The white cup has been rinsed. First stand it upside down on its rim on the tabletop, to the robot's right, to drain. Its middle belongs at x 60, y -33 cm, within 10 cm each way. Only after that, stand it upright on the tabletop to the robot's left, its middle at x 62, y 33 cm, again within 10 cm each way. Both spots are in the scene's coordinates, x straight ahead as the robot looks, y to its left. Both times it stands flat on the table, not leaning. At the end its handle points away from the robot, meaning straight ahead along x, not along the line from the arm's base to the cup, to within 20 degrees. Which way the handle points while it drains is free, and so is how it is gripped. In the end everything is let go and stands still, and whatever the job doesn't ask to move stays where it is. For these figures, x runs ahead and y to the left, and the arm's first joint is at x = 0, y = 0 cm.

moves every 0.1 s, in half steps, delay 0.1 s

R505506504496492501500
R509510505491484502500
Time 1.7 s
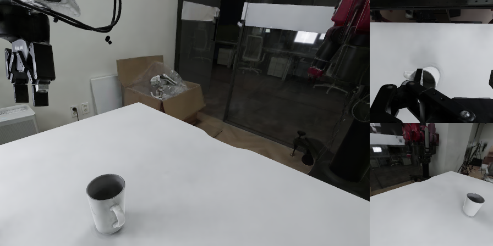C527 R432547337504595469420522556089e392437254

R518520509486470505500
R525528515480460505500
R529532524478454506500
R531536529475450508500
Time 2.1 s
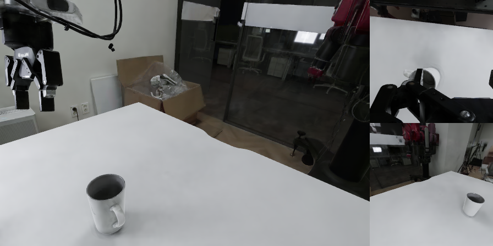C527 R434551337508593463412524541089e395437258

R531538531475450510500
R533540532475450510500
R533540532473450509500
R533540532473450507500
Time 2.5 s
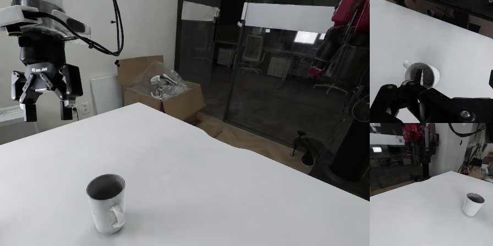C527 R439558339514588456404524516089e401438268

R531542531473450507500
R531542531473450507500
R531544529473452509500
R531544529473452509500
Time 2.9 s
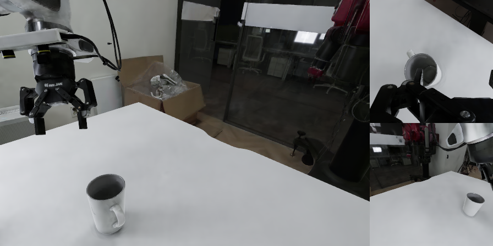C527 R442565341523584450403521490089e407440278

R531546529473452507500
R531546529473450507500
R529546531475450508500
R527544530475452508500
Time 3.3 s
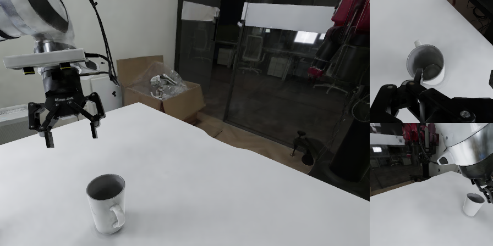C527 R446573343533578447408514464089e411443287

R520530526482466505500
R518528526484468506500
R518522526486470505500
R518520526486472505500
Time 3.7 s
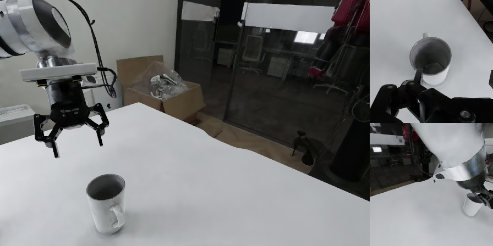C527 R448579344539574446414508449089e414447293

R515518523489476503500
R515516523491478504500
R513516522491478502500
R513516522491478502500
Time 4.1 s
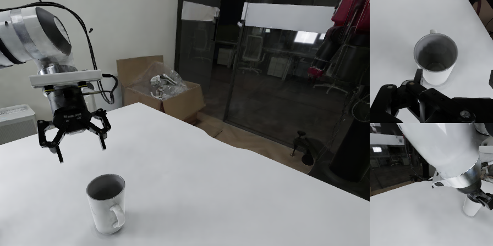C527 R450581345543572446420503440089e415448296

R513516522491478502500
R511514522493482502500
R509508521495488503500
R507502521498492501500
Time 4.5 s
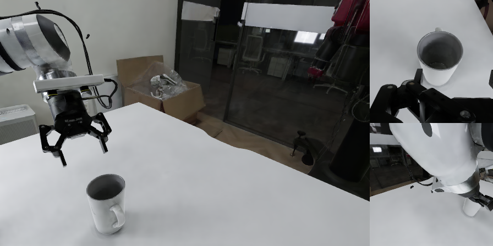C527 R450584345547571447425500434089e416450297

R507498521500494500500
R507498519500494500500
R507498519500494500500
R506498516
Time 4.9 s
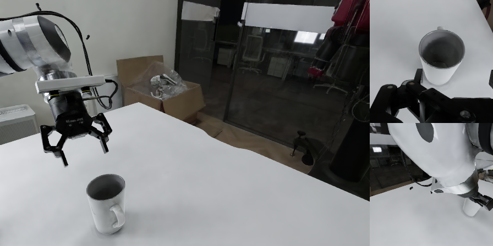C527 R451584347547571448426500433089e416450298

R503500511
R501500504
hold
hold
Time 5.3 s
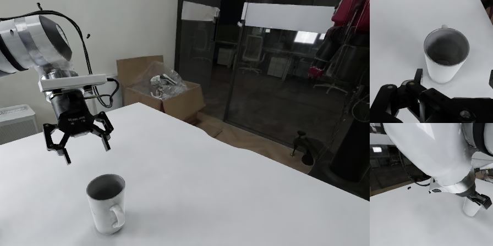C527 R451584348548571448427500432089e416451299

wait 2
R498524501493500494500
R497548503485498486500
R498574499475500477500
R501594498468502466500
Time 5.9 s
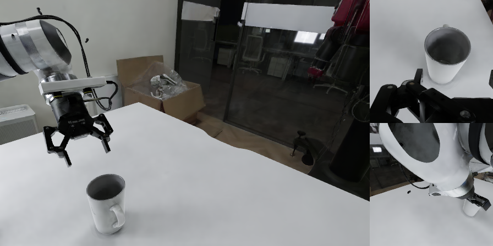C527 R451587348552566446429499430089e417456305

R510598492463502461500
R520596487462502458500
R535586477462502456500
R548578468464502457500
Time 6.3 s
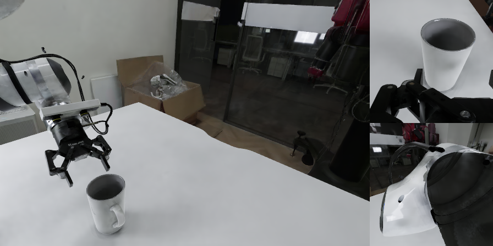C527 R452601345563544436430497429089e417471320

R540552476476504466500
R546542469484504475500
R552532462491504479500
R549520464494502484500
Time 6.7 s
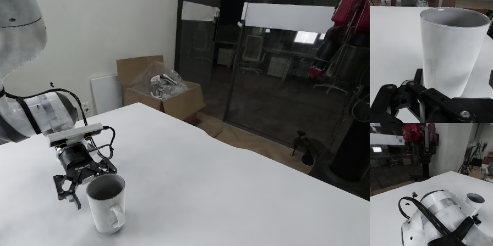C527 R459610339568527432430497429089e417486329

R546514461497502487500
R542512462500502492500
R532510465502502494500
R525508468505502495500
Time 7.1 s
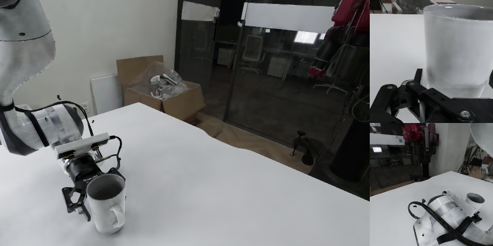C527 R466612335569521431430497429089e418489330

R518508474507504498500
R510504478507504498500
R505504481506502500500
R504502485506502500500
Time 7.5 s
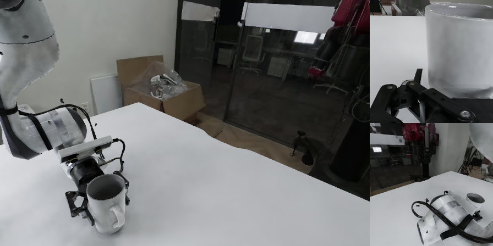C527 R468613333569521431430498429089e419490330

R502502484506502500460
R502502484506502500460
R502500486504502499460
R503496490504502499460
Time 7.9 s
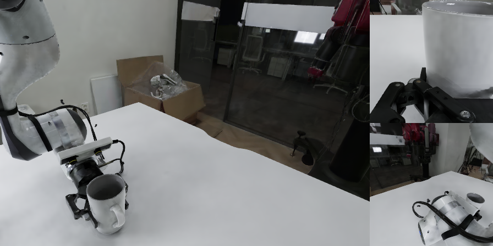C527 R468613332569522431429499429075e420490330

R502496494502502499460
R501496496502500501460
R499496498500500500460
R498496499
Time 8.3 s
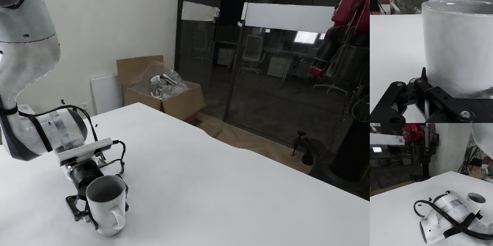C527 R468613331569523431429500430075e420489329

R498496499
R499496502
R499496502
R494480507506502493490
R489462511512504487490
R489432511520508479490
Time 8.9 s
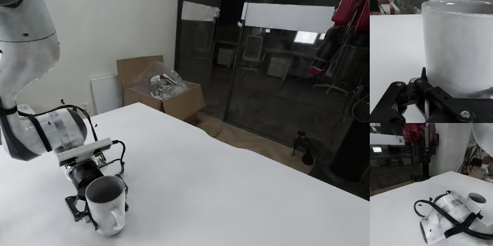C527 R468613331569523431429503430075e420487328

R490406508526510472490
R491386502530512467490
R488374497531514463490
R484402491522512473490
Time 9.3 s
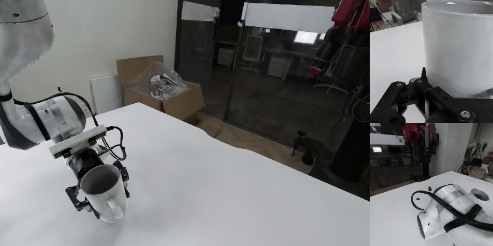C527 R469602334569524432428525435075e419480325

R482436489511508484490
R482464489503506490490
R484482489497506495490
R486488492497506497490
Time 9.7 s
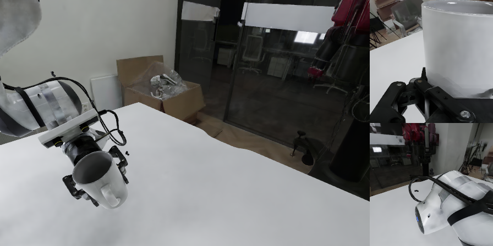C527 R468595333570525433429533438075e417473322

R487488494497506497490
R492488498497504497490
R495490503
R499492504
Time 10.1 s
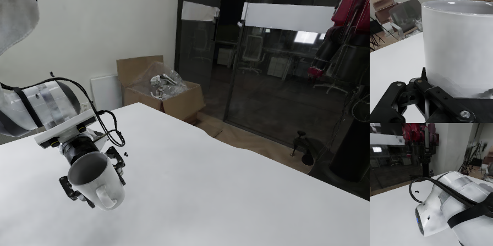C527 R467594332569523431428533439075e416473322

R500496506
R503498505
R503500505
hold
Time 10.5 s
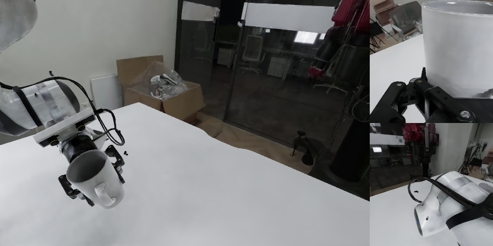C527 R467593332569523431428534440075e415473322

hold
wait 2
R500502500529510471490
R500502500560520440490
R500502500584528413490
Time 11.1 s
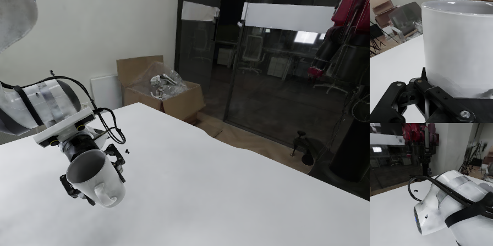C527 R467593333568522430430548447075e415473322

R498504501597530402490
R497508503603530397490
R497510503605530396490
R499510502608532395490
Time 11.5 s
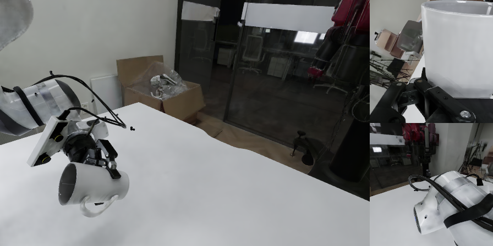C527 R467592333568521430463593492075e411473323

R500510500608532395490
R531510494585522417490
R561510490560512440490
R581512485542506460490
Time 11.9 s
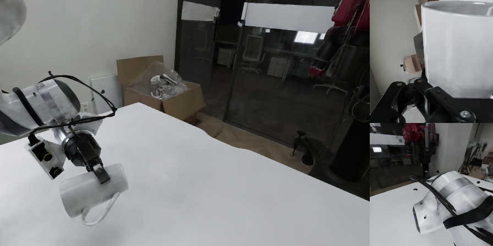C527 R469592333568521430509592537075e408473323

R598514483532502467490
R606516483526498472490
R606518483523496475490
R582520487517494482490
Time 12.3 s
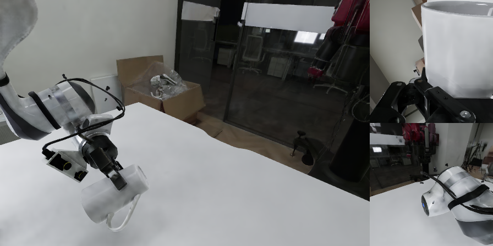C527 R483591331569520430525583549075e410474323

R582520489517494484490
R587520493519494482490
R598520491520494481490
R583520494516494486490
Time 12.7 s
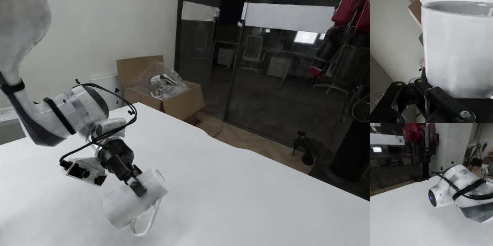C527 R494591329570520432533576556075e413475323

R586522495514494485490
R592524496516494486490
R602524497517494482490
R585524499514494487490
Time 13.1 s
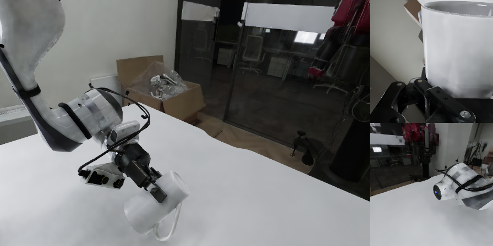C527 R506591328571519433539569561075e417476324

R588526497514494487490
R592526496516492486490
R602526497519492482490
R586526497514494487490
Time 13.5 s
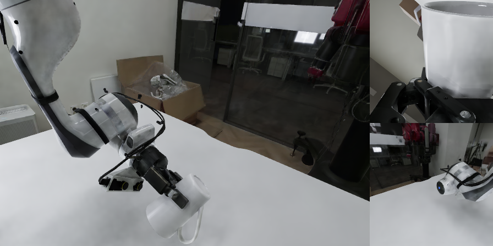C527 R517591326573519434544561566075e421479324

R588528495514494487490
R592528496516494486490
R602528497519492482490
R585528499514492487490
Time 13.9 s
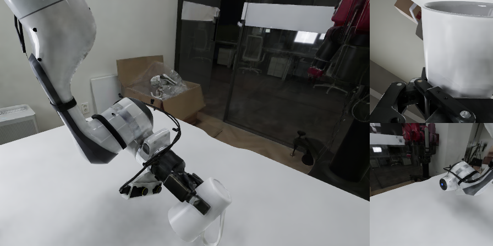C527 R529592325574518435549552570075e425482324

R590530496516492486490
R594532497519492484490
R605532496521492483490
R586532497516494488490
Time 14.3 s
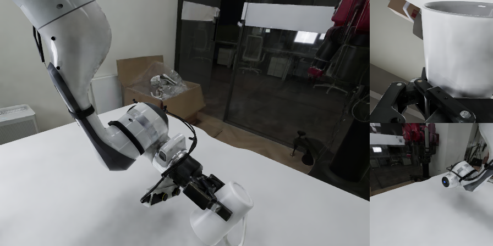C527 R541592324575517437553541574075e430486325

R590532496519494484490
R594534497522492481490
R602534497524492480490
R603538495527492476490
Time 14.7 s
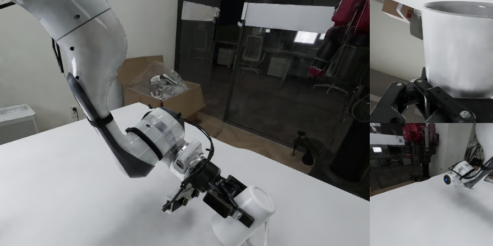C527 R552593323577517438557528578075e435491324

R595540493530492475490
R580540495527492478490
R560540500522492479490
R545538502520490479490
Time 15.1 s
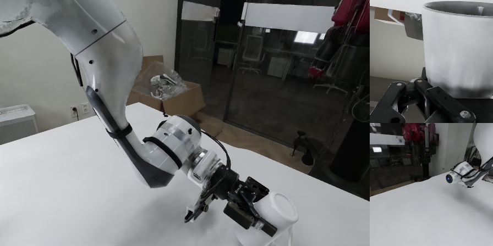C527 R563595321578515440559510580075e439496324

R530544504512490485490
R522550504506490491490
R518550503502490499490
R516548502501492502490
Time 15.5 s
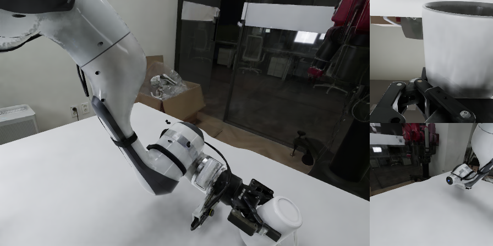C527 R565598322580513441559501581075e441500324

R516546500503492505490
R515546498506492508490
R516546496506494510490
R514544494506494508490e511516497
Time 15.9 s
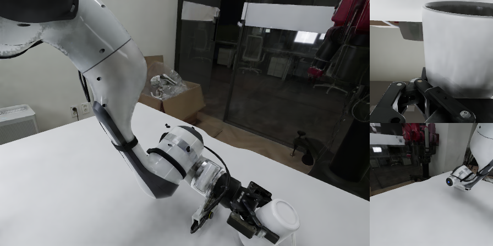C527 R565601322580515442558501581075e441502325

R514538494504494507490e511516497
R510536492503496505490
R508532494503496505490
R508532494503496505490
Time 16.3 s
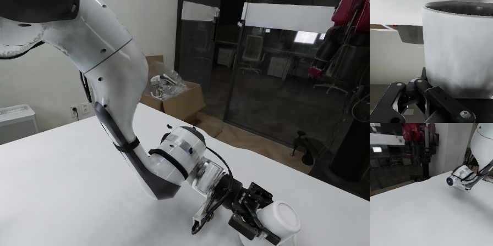C527 R566601322581516443558501582075e441502324

R506532493503496505490
R506532493503496505490
R506532493
R504532495
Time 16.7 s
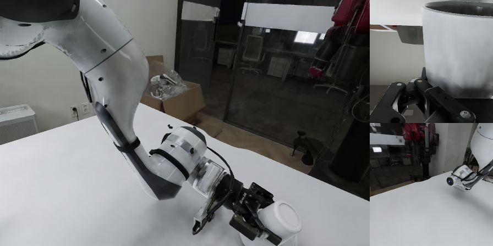C527 R567601322581516443557501582075e441502324

R501532496
R499532496
R499532496
R497532495
R497532497
R494534500
R490534506502498507490
R483540510504498507490
R478544513506498510490
R472546517507498512490
R465550522508498515490
R460552526508498515490
R455554529510498515490
R450556532510498517490
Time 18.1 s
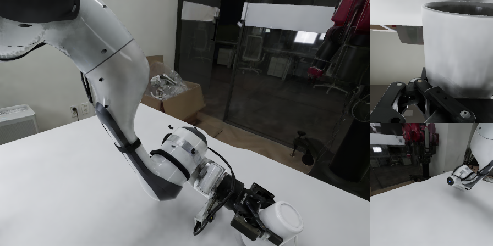C527 R567601323581517444557501582075e441502325

R445556533510498517490e483496508
R445556528510500517490e481496509
R444554524508500517490
R450550517506500516490
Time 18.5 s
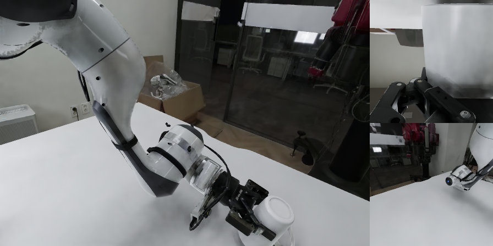C527 R564603327581519445556500583075e440502325

R456544511505500514490
R465538501503500511490
R472532495501502511490
R478526490500502508490
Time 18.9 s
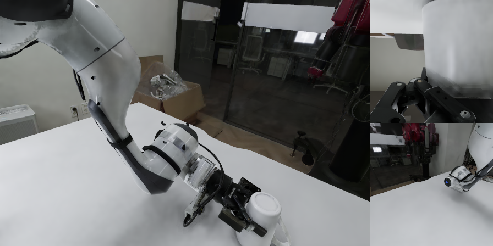C527 R561604329582520446555500583075e438502326

R480524488500502506490
R486516484498502506490
R493508481497502503490
R493508481e490502506
R491508481e490502506
R490508483
R487508486
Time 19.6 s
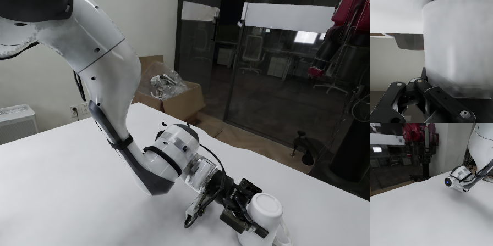C527 R562604328582520446555500583075e438503327

R485508488
R485508488
R485508488
R487508488
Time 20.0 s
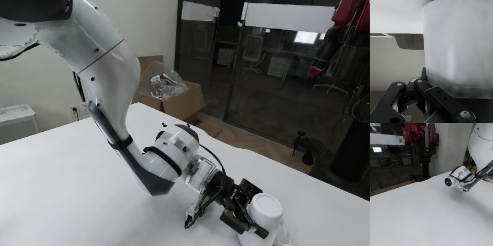C527 R562604327581520445556499583075e437503327

R488508491
R489508493
R491508495
R493508496
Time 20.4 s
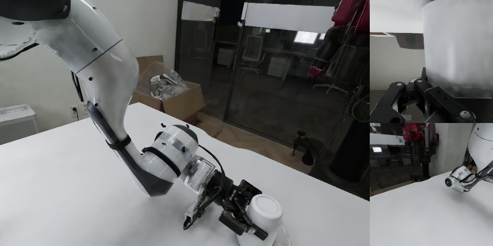C527 R561604327581520445556500583075e437503327

R493508496
R492508498
R492508498
R492508498
R492508498
R492508498
R492508498
R492508498
R494502498499502504514
R496494499498502501514
R496494499498500501514
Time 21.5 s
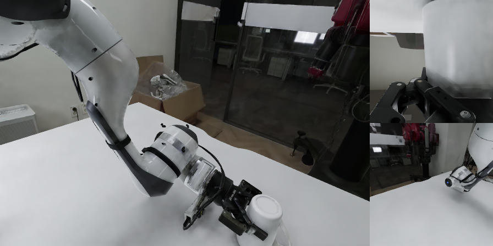C527 R561605326581520445556501583081e437503327

R499490502498500499508
R495480517
R486476527502500499500
R468476543504498501500
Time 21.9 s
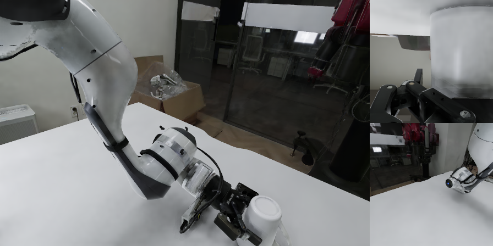C527 R559606325580521444556503583089e435503328

R453478551506498502500
R461474545
R460472541506500502500
R464470534
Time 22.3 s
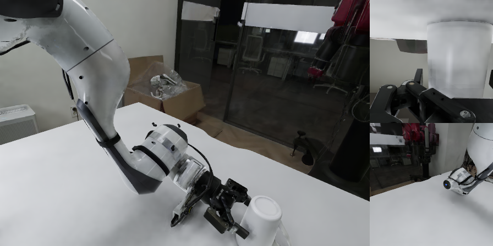C527 R553608331581523446555503584089e432502329

R469468531506500500500e475468501
R472466528e475470501
R476464527
R483464524504500499500
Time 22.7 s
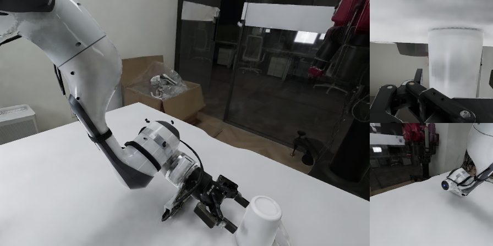C527 R547609334581525447554502584089e429500330

R490462522
R492460521
R492460521
R490462520504500499500
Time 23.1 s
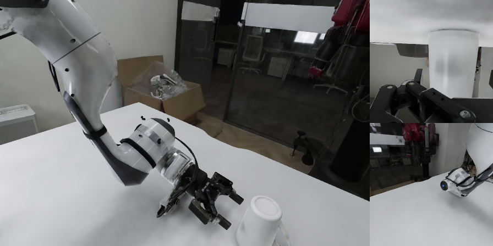C527 R545608336581526447554502584089e427499330

R493464519
R498466516e488478497
R501468513e492480498
R505468514
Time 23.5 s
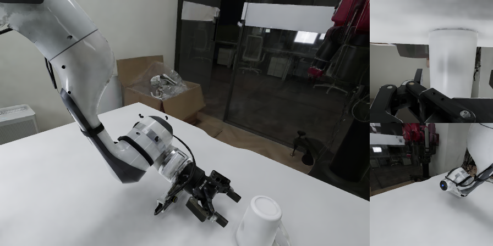C527 R543608336580527447554502584089e426498330

R506468514
R506468514
R507470512
R504478507
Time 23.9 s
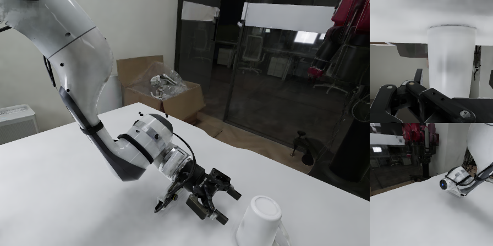C527 R544605338581527448554501584089e426497330

R501488502
R501496498
hold
hold
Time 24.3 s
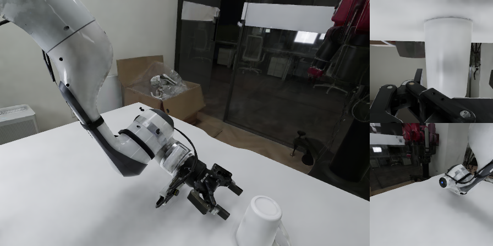C527 R544603338581528447555500584089e425495330

hold
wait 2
R515500492
R530500481
R548506468
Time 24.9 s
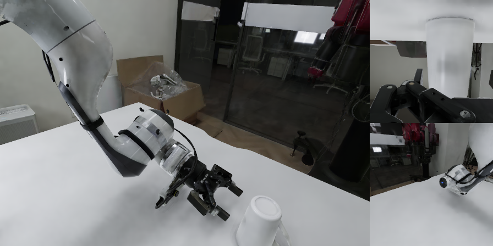C527 R544603337581527447555501584089e426495330

R565512458
R577524455
R582532458
R576534471
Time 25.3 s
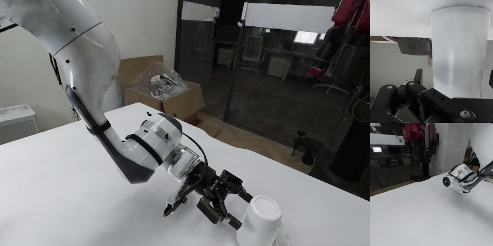C527 R552603329580526446556502583089e430497329

R567532483
R551528495e520544501
R541524501e514542504
R531522507
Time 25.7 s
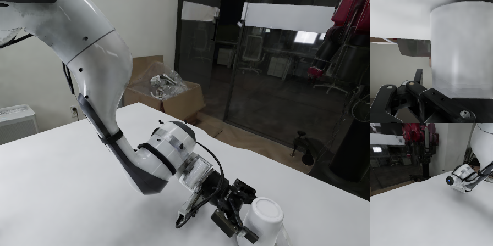C527 R558605325580526446555502583089e433499328

R524518511
R518516511
R515516512
R516514511504498499460
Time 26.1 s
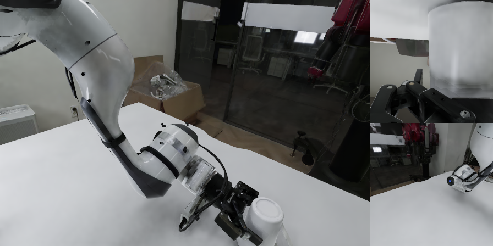C527 R559606325580526446555502584089e434501328

R514514510504498499460
R512514508504500499460
R507510504504500499460
R503510503502500499460
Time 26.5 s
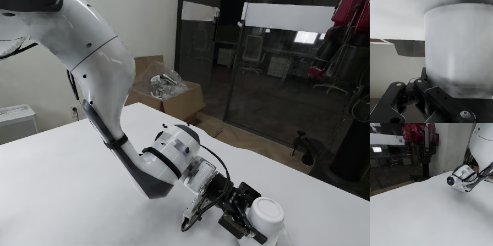C527 R561606326581526447554501584076e434502328

R501512502502500501460
R499512502502500501460
R498512501
R496512501
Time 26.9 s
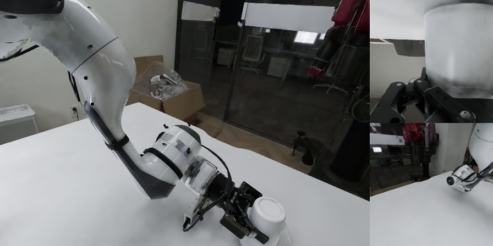C527 R562606326581526448554501584076e434503328

R496512501
R496512501
R490498506496498505490
R485486508489496509490
R485462508476492518490
R484440506464490525490
R485418502457488530490
R485398496454488531490
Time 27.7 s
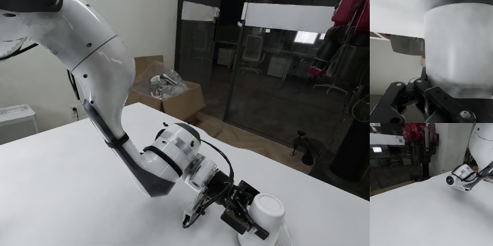C527 R562604328582526449549516586076e434501328

R484406489465492523490
R484420483475496514490
R484438481483498508490
R485450479487498503490
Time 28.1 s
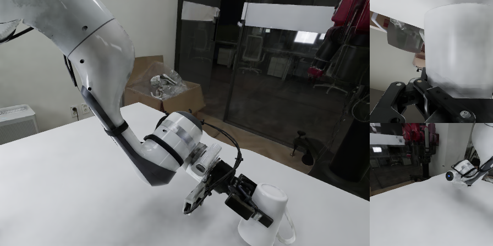C527 R562598329581528448544529585076e433496327

R486454482489498501490
R487454486489498501490
R491454489492500500490
R494458492
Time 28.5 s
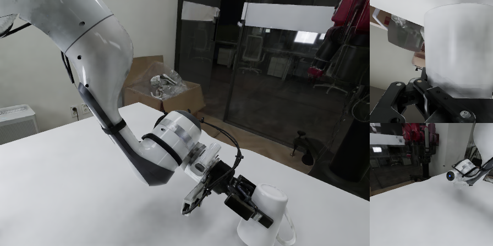C527 R560597327581527448543533584076e432494327

R497470497
R498484499
R500496500
hold
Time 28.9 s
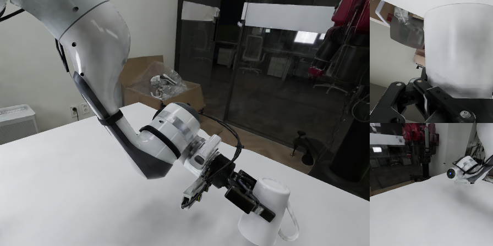C527 R560592327581527447544534584076e432490326

R502506501
R503506503
R503506503
R503506503
R503506503
R503504503
R505504505
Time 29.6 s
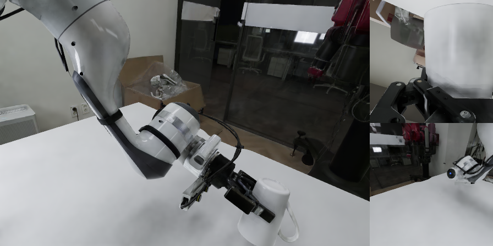C527 R559592326581527447544534583076e432490326

R505502505
R505502505
R505500504
R503500503
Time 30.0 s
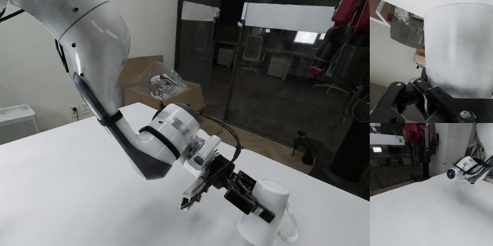C527 R560593327581526447543534583076e432491326

hold
hold
hold
hold
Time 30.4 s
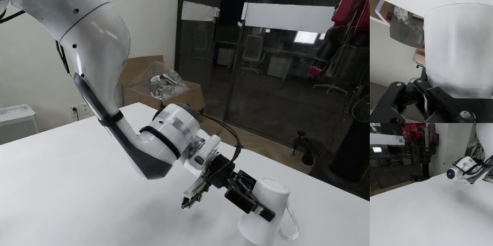C527 R560592327581526447543534584076e432491326

hold
R501502498464488525490
R501502498427476548490
R501500498396466569490
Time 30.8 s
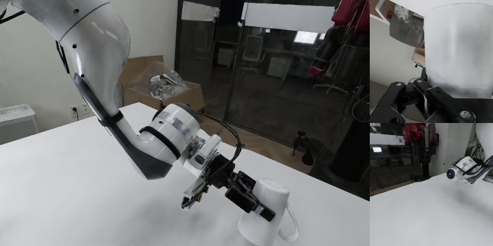C527 R560593327581525447537548580076e432491326

R502500499383462578490
R502496499378460583490
R502494501375460586490
R502490501372460587490
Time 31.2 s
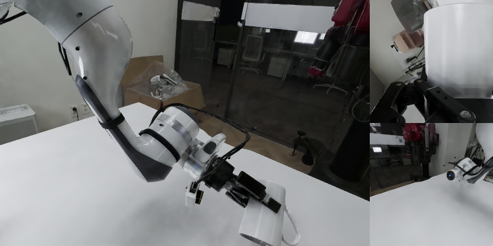C527 R560594327581524447498592539076e434491325

R499490502370460589490
R499490502367458590490
R498490501366456594490
R475490522396456569490
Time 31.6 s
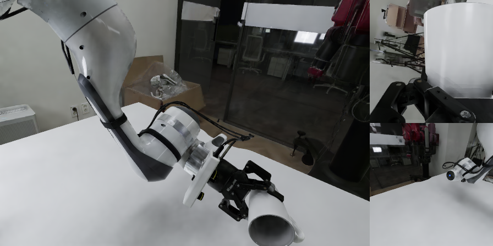C527 R560594327581524447459588477076e435490324

R455490542425456548490
R439490548455462527490
R422492551472466519490
R412492555479466515490e449446496
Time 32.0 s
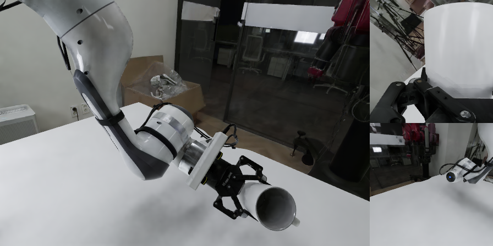C527 R556594334587523456454568443076e433488324

R408492558482466514490
R425492538487476511490
R425492533489478509490
R424492535488478507490
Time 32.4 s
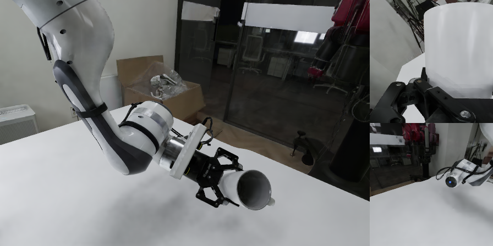C527 R546594344592522468461562432076e427485325

R418492544488474507490
R429490532490480506490
R426488536490480506490
R423488537490480506490
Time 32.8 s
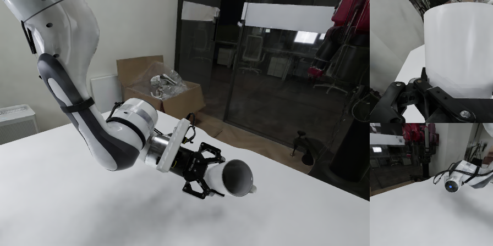C527 R537595352595522478469557424076e421483326

R418490544488476505490
R429490530491482504490
R427490532489482503490
R424490535489480503490
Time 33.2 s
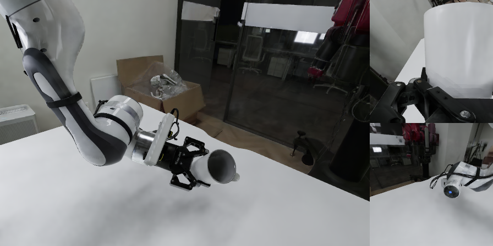C527 R528595361597521487477554419076e416481327

R418492542487478503490
R431490531489482503490e477466485
R429490532487482503490e477468485
R428490534487480503490
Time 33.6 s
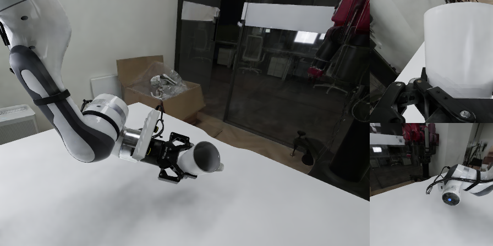C527 R519595369598520496486552416076e411481327

R422490541485478502490
R434490530487482503490
R431490531487482503490
R428490534485480502490
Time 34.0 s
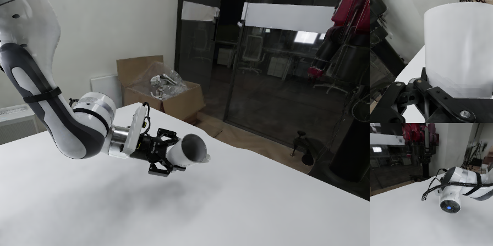C527 R510595377598520504494548413076e408480327

R422492541485478500490
R434490530487482501490
R431492531487482501490
R428492534485482500490
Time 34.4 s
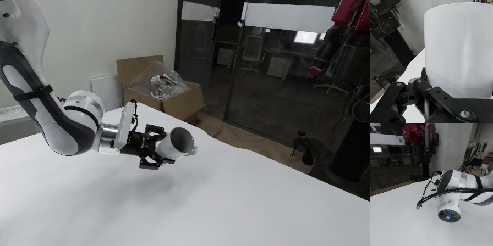C527 R500596386597519514504544411076e403480328

R424494542484478500490
R438492531486482498490
R436494536486482498490
R433494540486480498490
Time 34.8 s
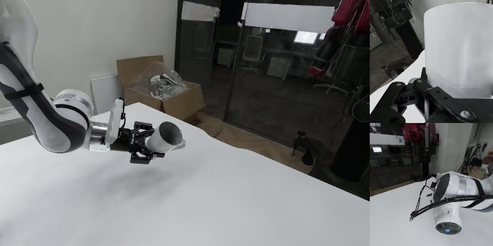C527 R492596392596518521512541410076e400480328

R426496550486478498490
R439496539488482499490
R438496543486480496490
R435498547487478494490
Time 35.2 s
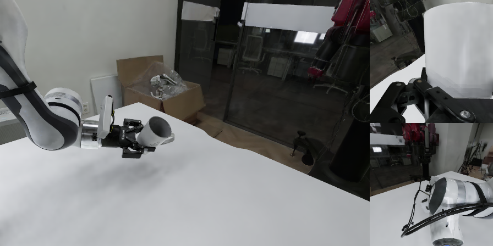C527 R483596400594518530521537410076e396480328

R429502555485476494490
R443504542487482494490e490500499
R440506546487480494490e489504501
R439510550485478494490
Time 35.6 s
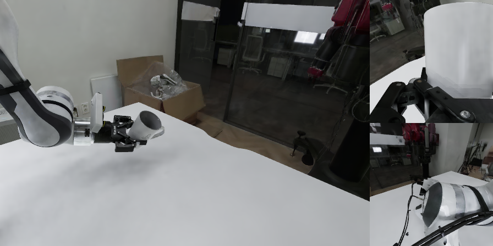C527 R473596408591517539532533411076e394481328

R433512556485476494490
R446510545487480494490
R441512548488478492490
R436514551486474492490
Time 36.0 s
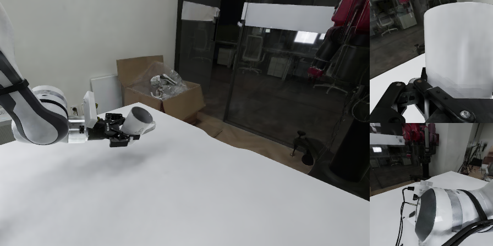C527 R464596417586516548543528414076e392482328

R428516559484472489490
R442516546488478492490
R439518548486474492490
R436520551484470489490
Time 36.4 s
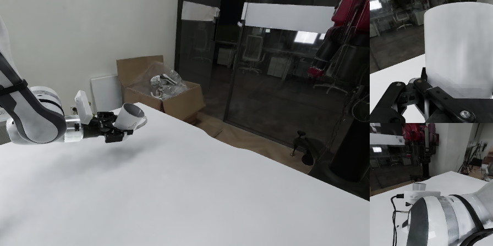C527 R456597424581515557553524419076e389484329

R433522556484468489490
R427528561483462487490
R425534560481460485490
R440534546483466487490
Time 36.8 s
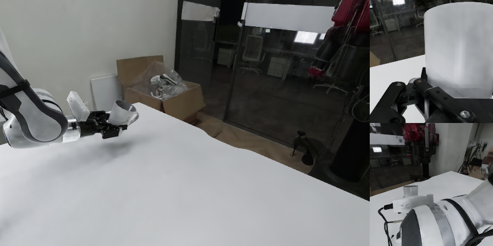C527 R446598433570512570568516429076e387487330

R451536536483464485490
R458538532482462483490
R471532521485468488490
R482532512484472489490
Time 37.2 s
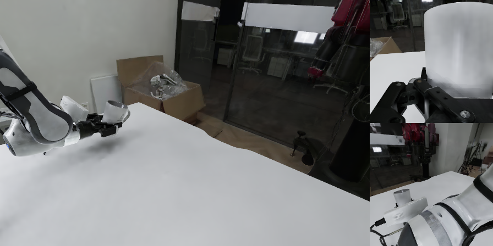C527 R439602439558510581581506442076e385491331

R488530505481474493490
R494536500485480496490
R497538495487488501490
R498538493491496502490
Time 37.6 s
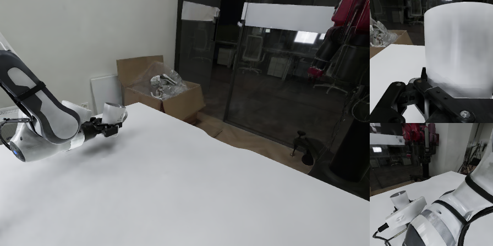C527 R437604441549511586587499451076e385493331

R498540493491498504490
R498538493490498506490
R500536494488498507490
R500536494487500509490
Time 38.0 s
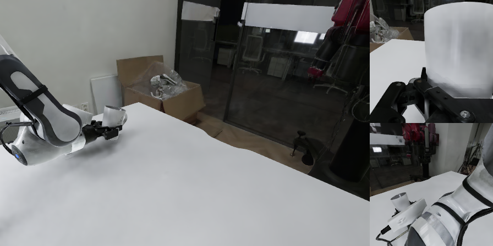C527 R437608441549513586587498451076e385495332

R502530494488500507490
R504524493490500506490
R506524491490500506490
R507524489490500506490
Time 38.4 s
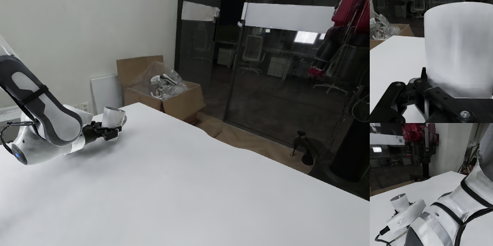C527 R436609442548515586587498452076e385495332

R507524489490500506490
R508524488490500506490
R506524487493500504490
R504524486493500504490
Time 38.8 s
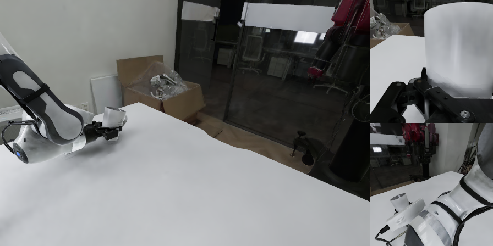C527 R437609442548516586588498452076e385495332

R502524484493500504490
R500524484493502502490
R500522484495502503490
R500522484495502503490
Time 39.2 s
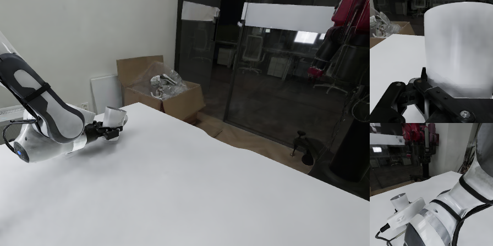C527 R437609442548517586588499452076e386495332

R500522484495502503490
R500522484495502503490
R497530487493502504490
R492536490490502506490
R490542483488502505490
R485546477488502505490
R483550471486502505490
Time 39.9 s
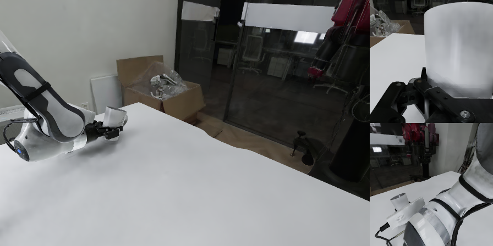C527 R437609442548518586588499452076e386495332

R479552463486500506490
R475554456486500506490
R472556451486500506490
R469558446484500506490
R466560441483500508490
R465562439483500508490
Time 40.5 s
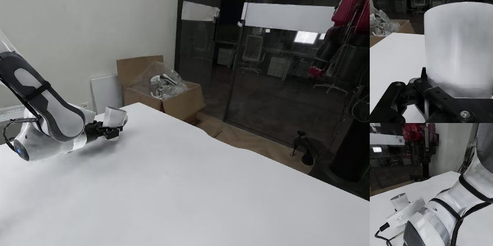C527 R437609442548518586588499452076e385494332

R464564436483500508490
R464564436483500508490
R464564434483502508490
R466564437483502508490
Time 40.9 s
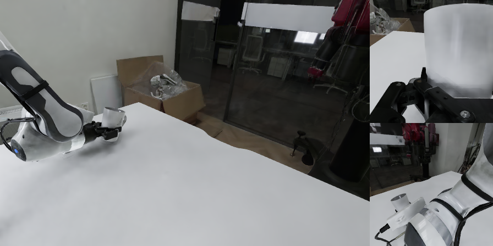C527 R436609440547520586588499452076e385493331

R467564439483502508490
R470564444485502508490
R473562449486502506490
R477556456488502505490
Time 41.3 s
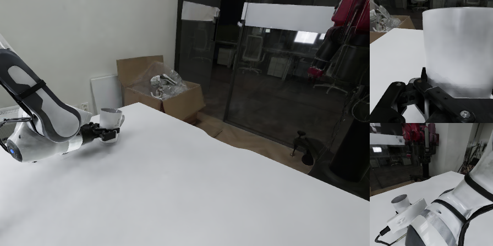C527 R435610438547521586588499452076e384492331

R481548462490502506490
R489534472493502502490
R495518482496502501490
R495518482
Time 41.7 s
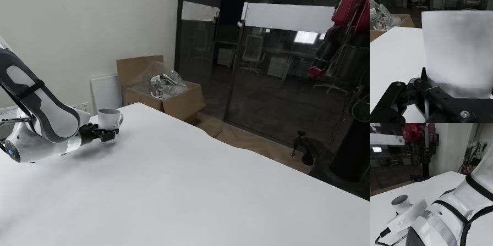C527 R434610438547522586588498452076e384492331

R495518482
R495518482
R495518482
R495518482
R495518482
R495518482
R495518482
R495518482
R495518482
R495518482
R495518482
R495518482
R495506486498502501514
R496494491500502500514
R496494491500502500514
R498490493502502499508
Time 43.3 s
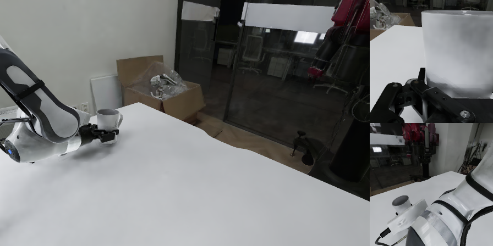C527 R434611437547523585588498452089e384492331

R491482481
R482478466
R468466443498502501500
R454452425493500504500
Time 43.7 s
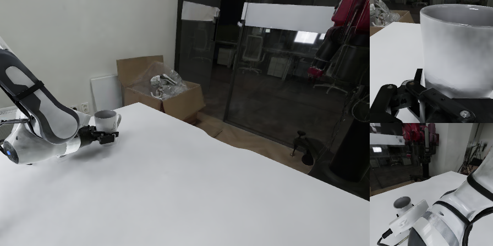C527 R433613434547525585588498452089e384490330

R455442430495502505500
R456430426482502512500
R460424425472502517500
R470408429463500521500
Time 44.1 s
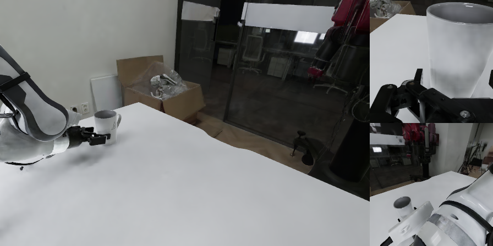C527 R427610426545535582588499452089e383481325

R476394437461498520500
R484378452459496522500
R492372462459494522500
R500376477464496519500
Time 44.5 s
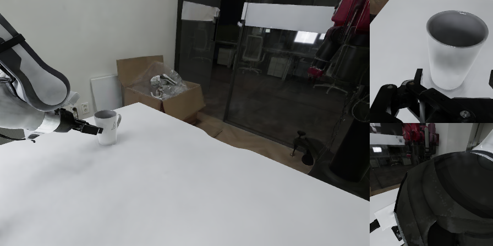C527 R424597419538559571588500453089e388466317

R504382493469496516500
R499418504481498509500
R492454508491496504500
R486484506e502492492
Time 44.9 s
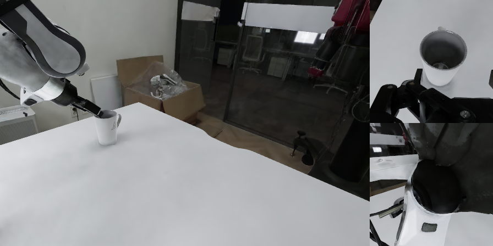C527 R427583417532571562588502453089e393458310

R482498505
R484498506
R488498507
R493498504
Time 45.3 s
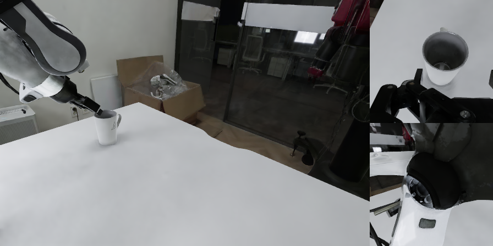C527 R425583418531572562589501454089e393458310

R497498503
hold
hold
hold
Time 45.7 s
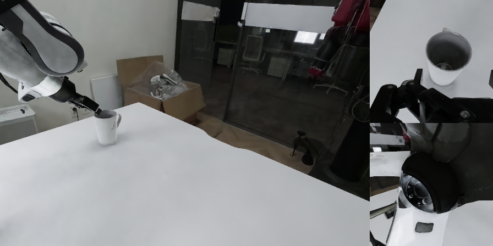C527 R424583418531571562589500455089e393458310

hold
hold
hold
hold
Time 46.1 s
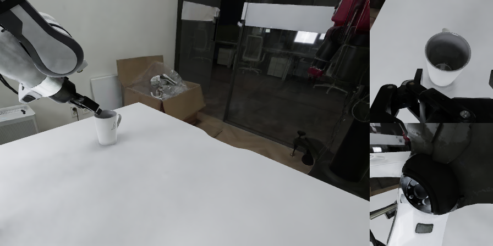C527 R425583418532571563589500454089e393458310

hold
hold
hold
hold
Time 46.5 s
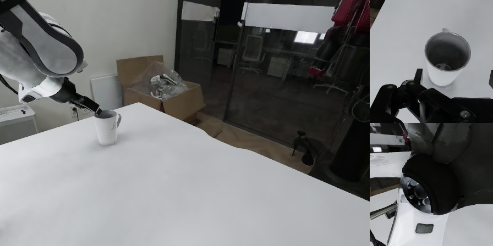C527 R425583418532571563589500454089e393458310

hold
hold
hold
hold
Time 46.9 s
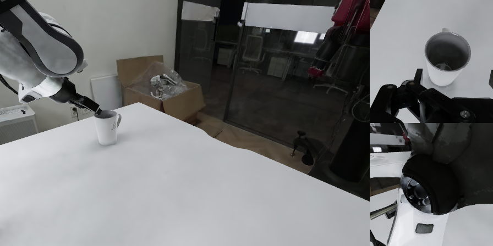C527 R425583418532571563589500454089e393458310

hold
hold
hold
hold
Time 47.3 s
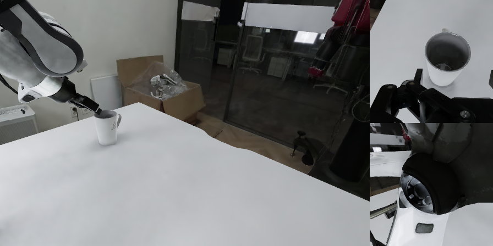C527 R425583418532571563589500454089e393457309

done
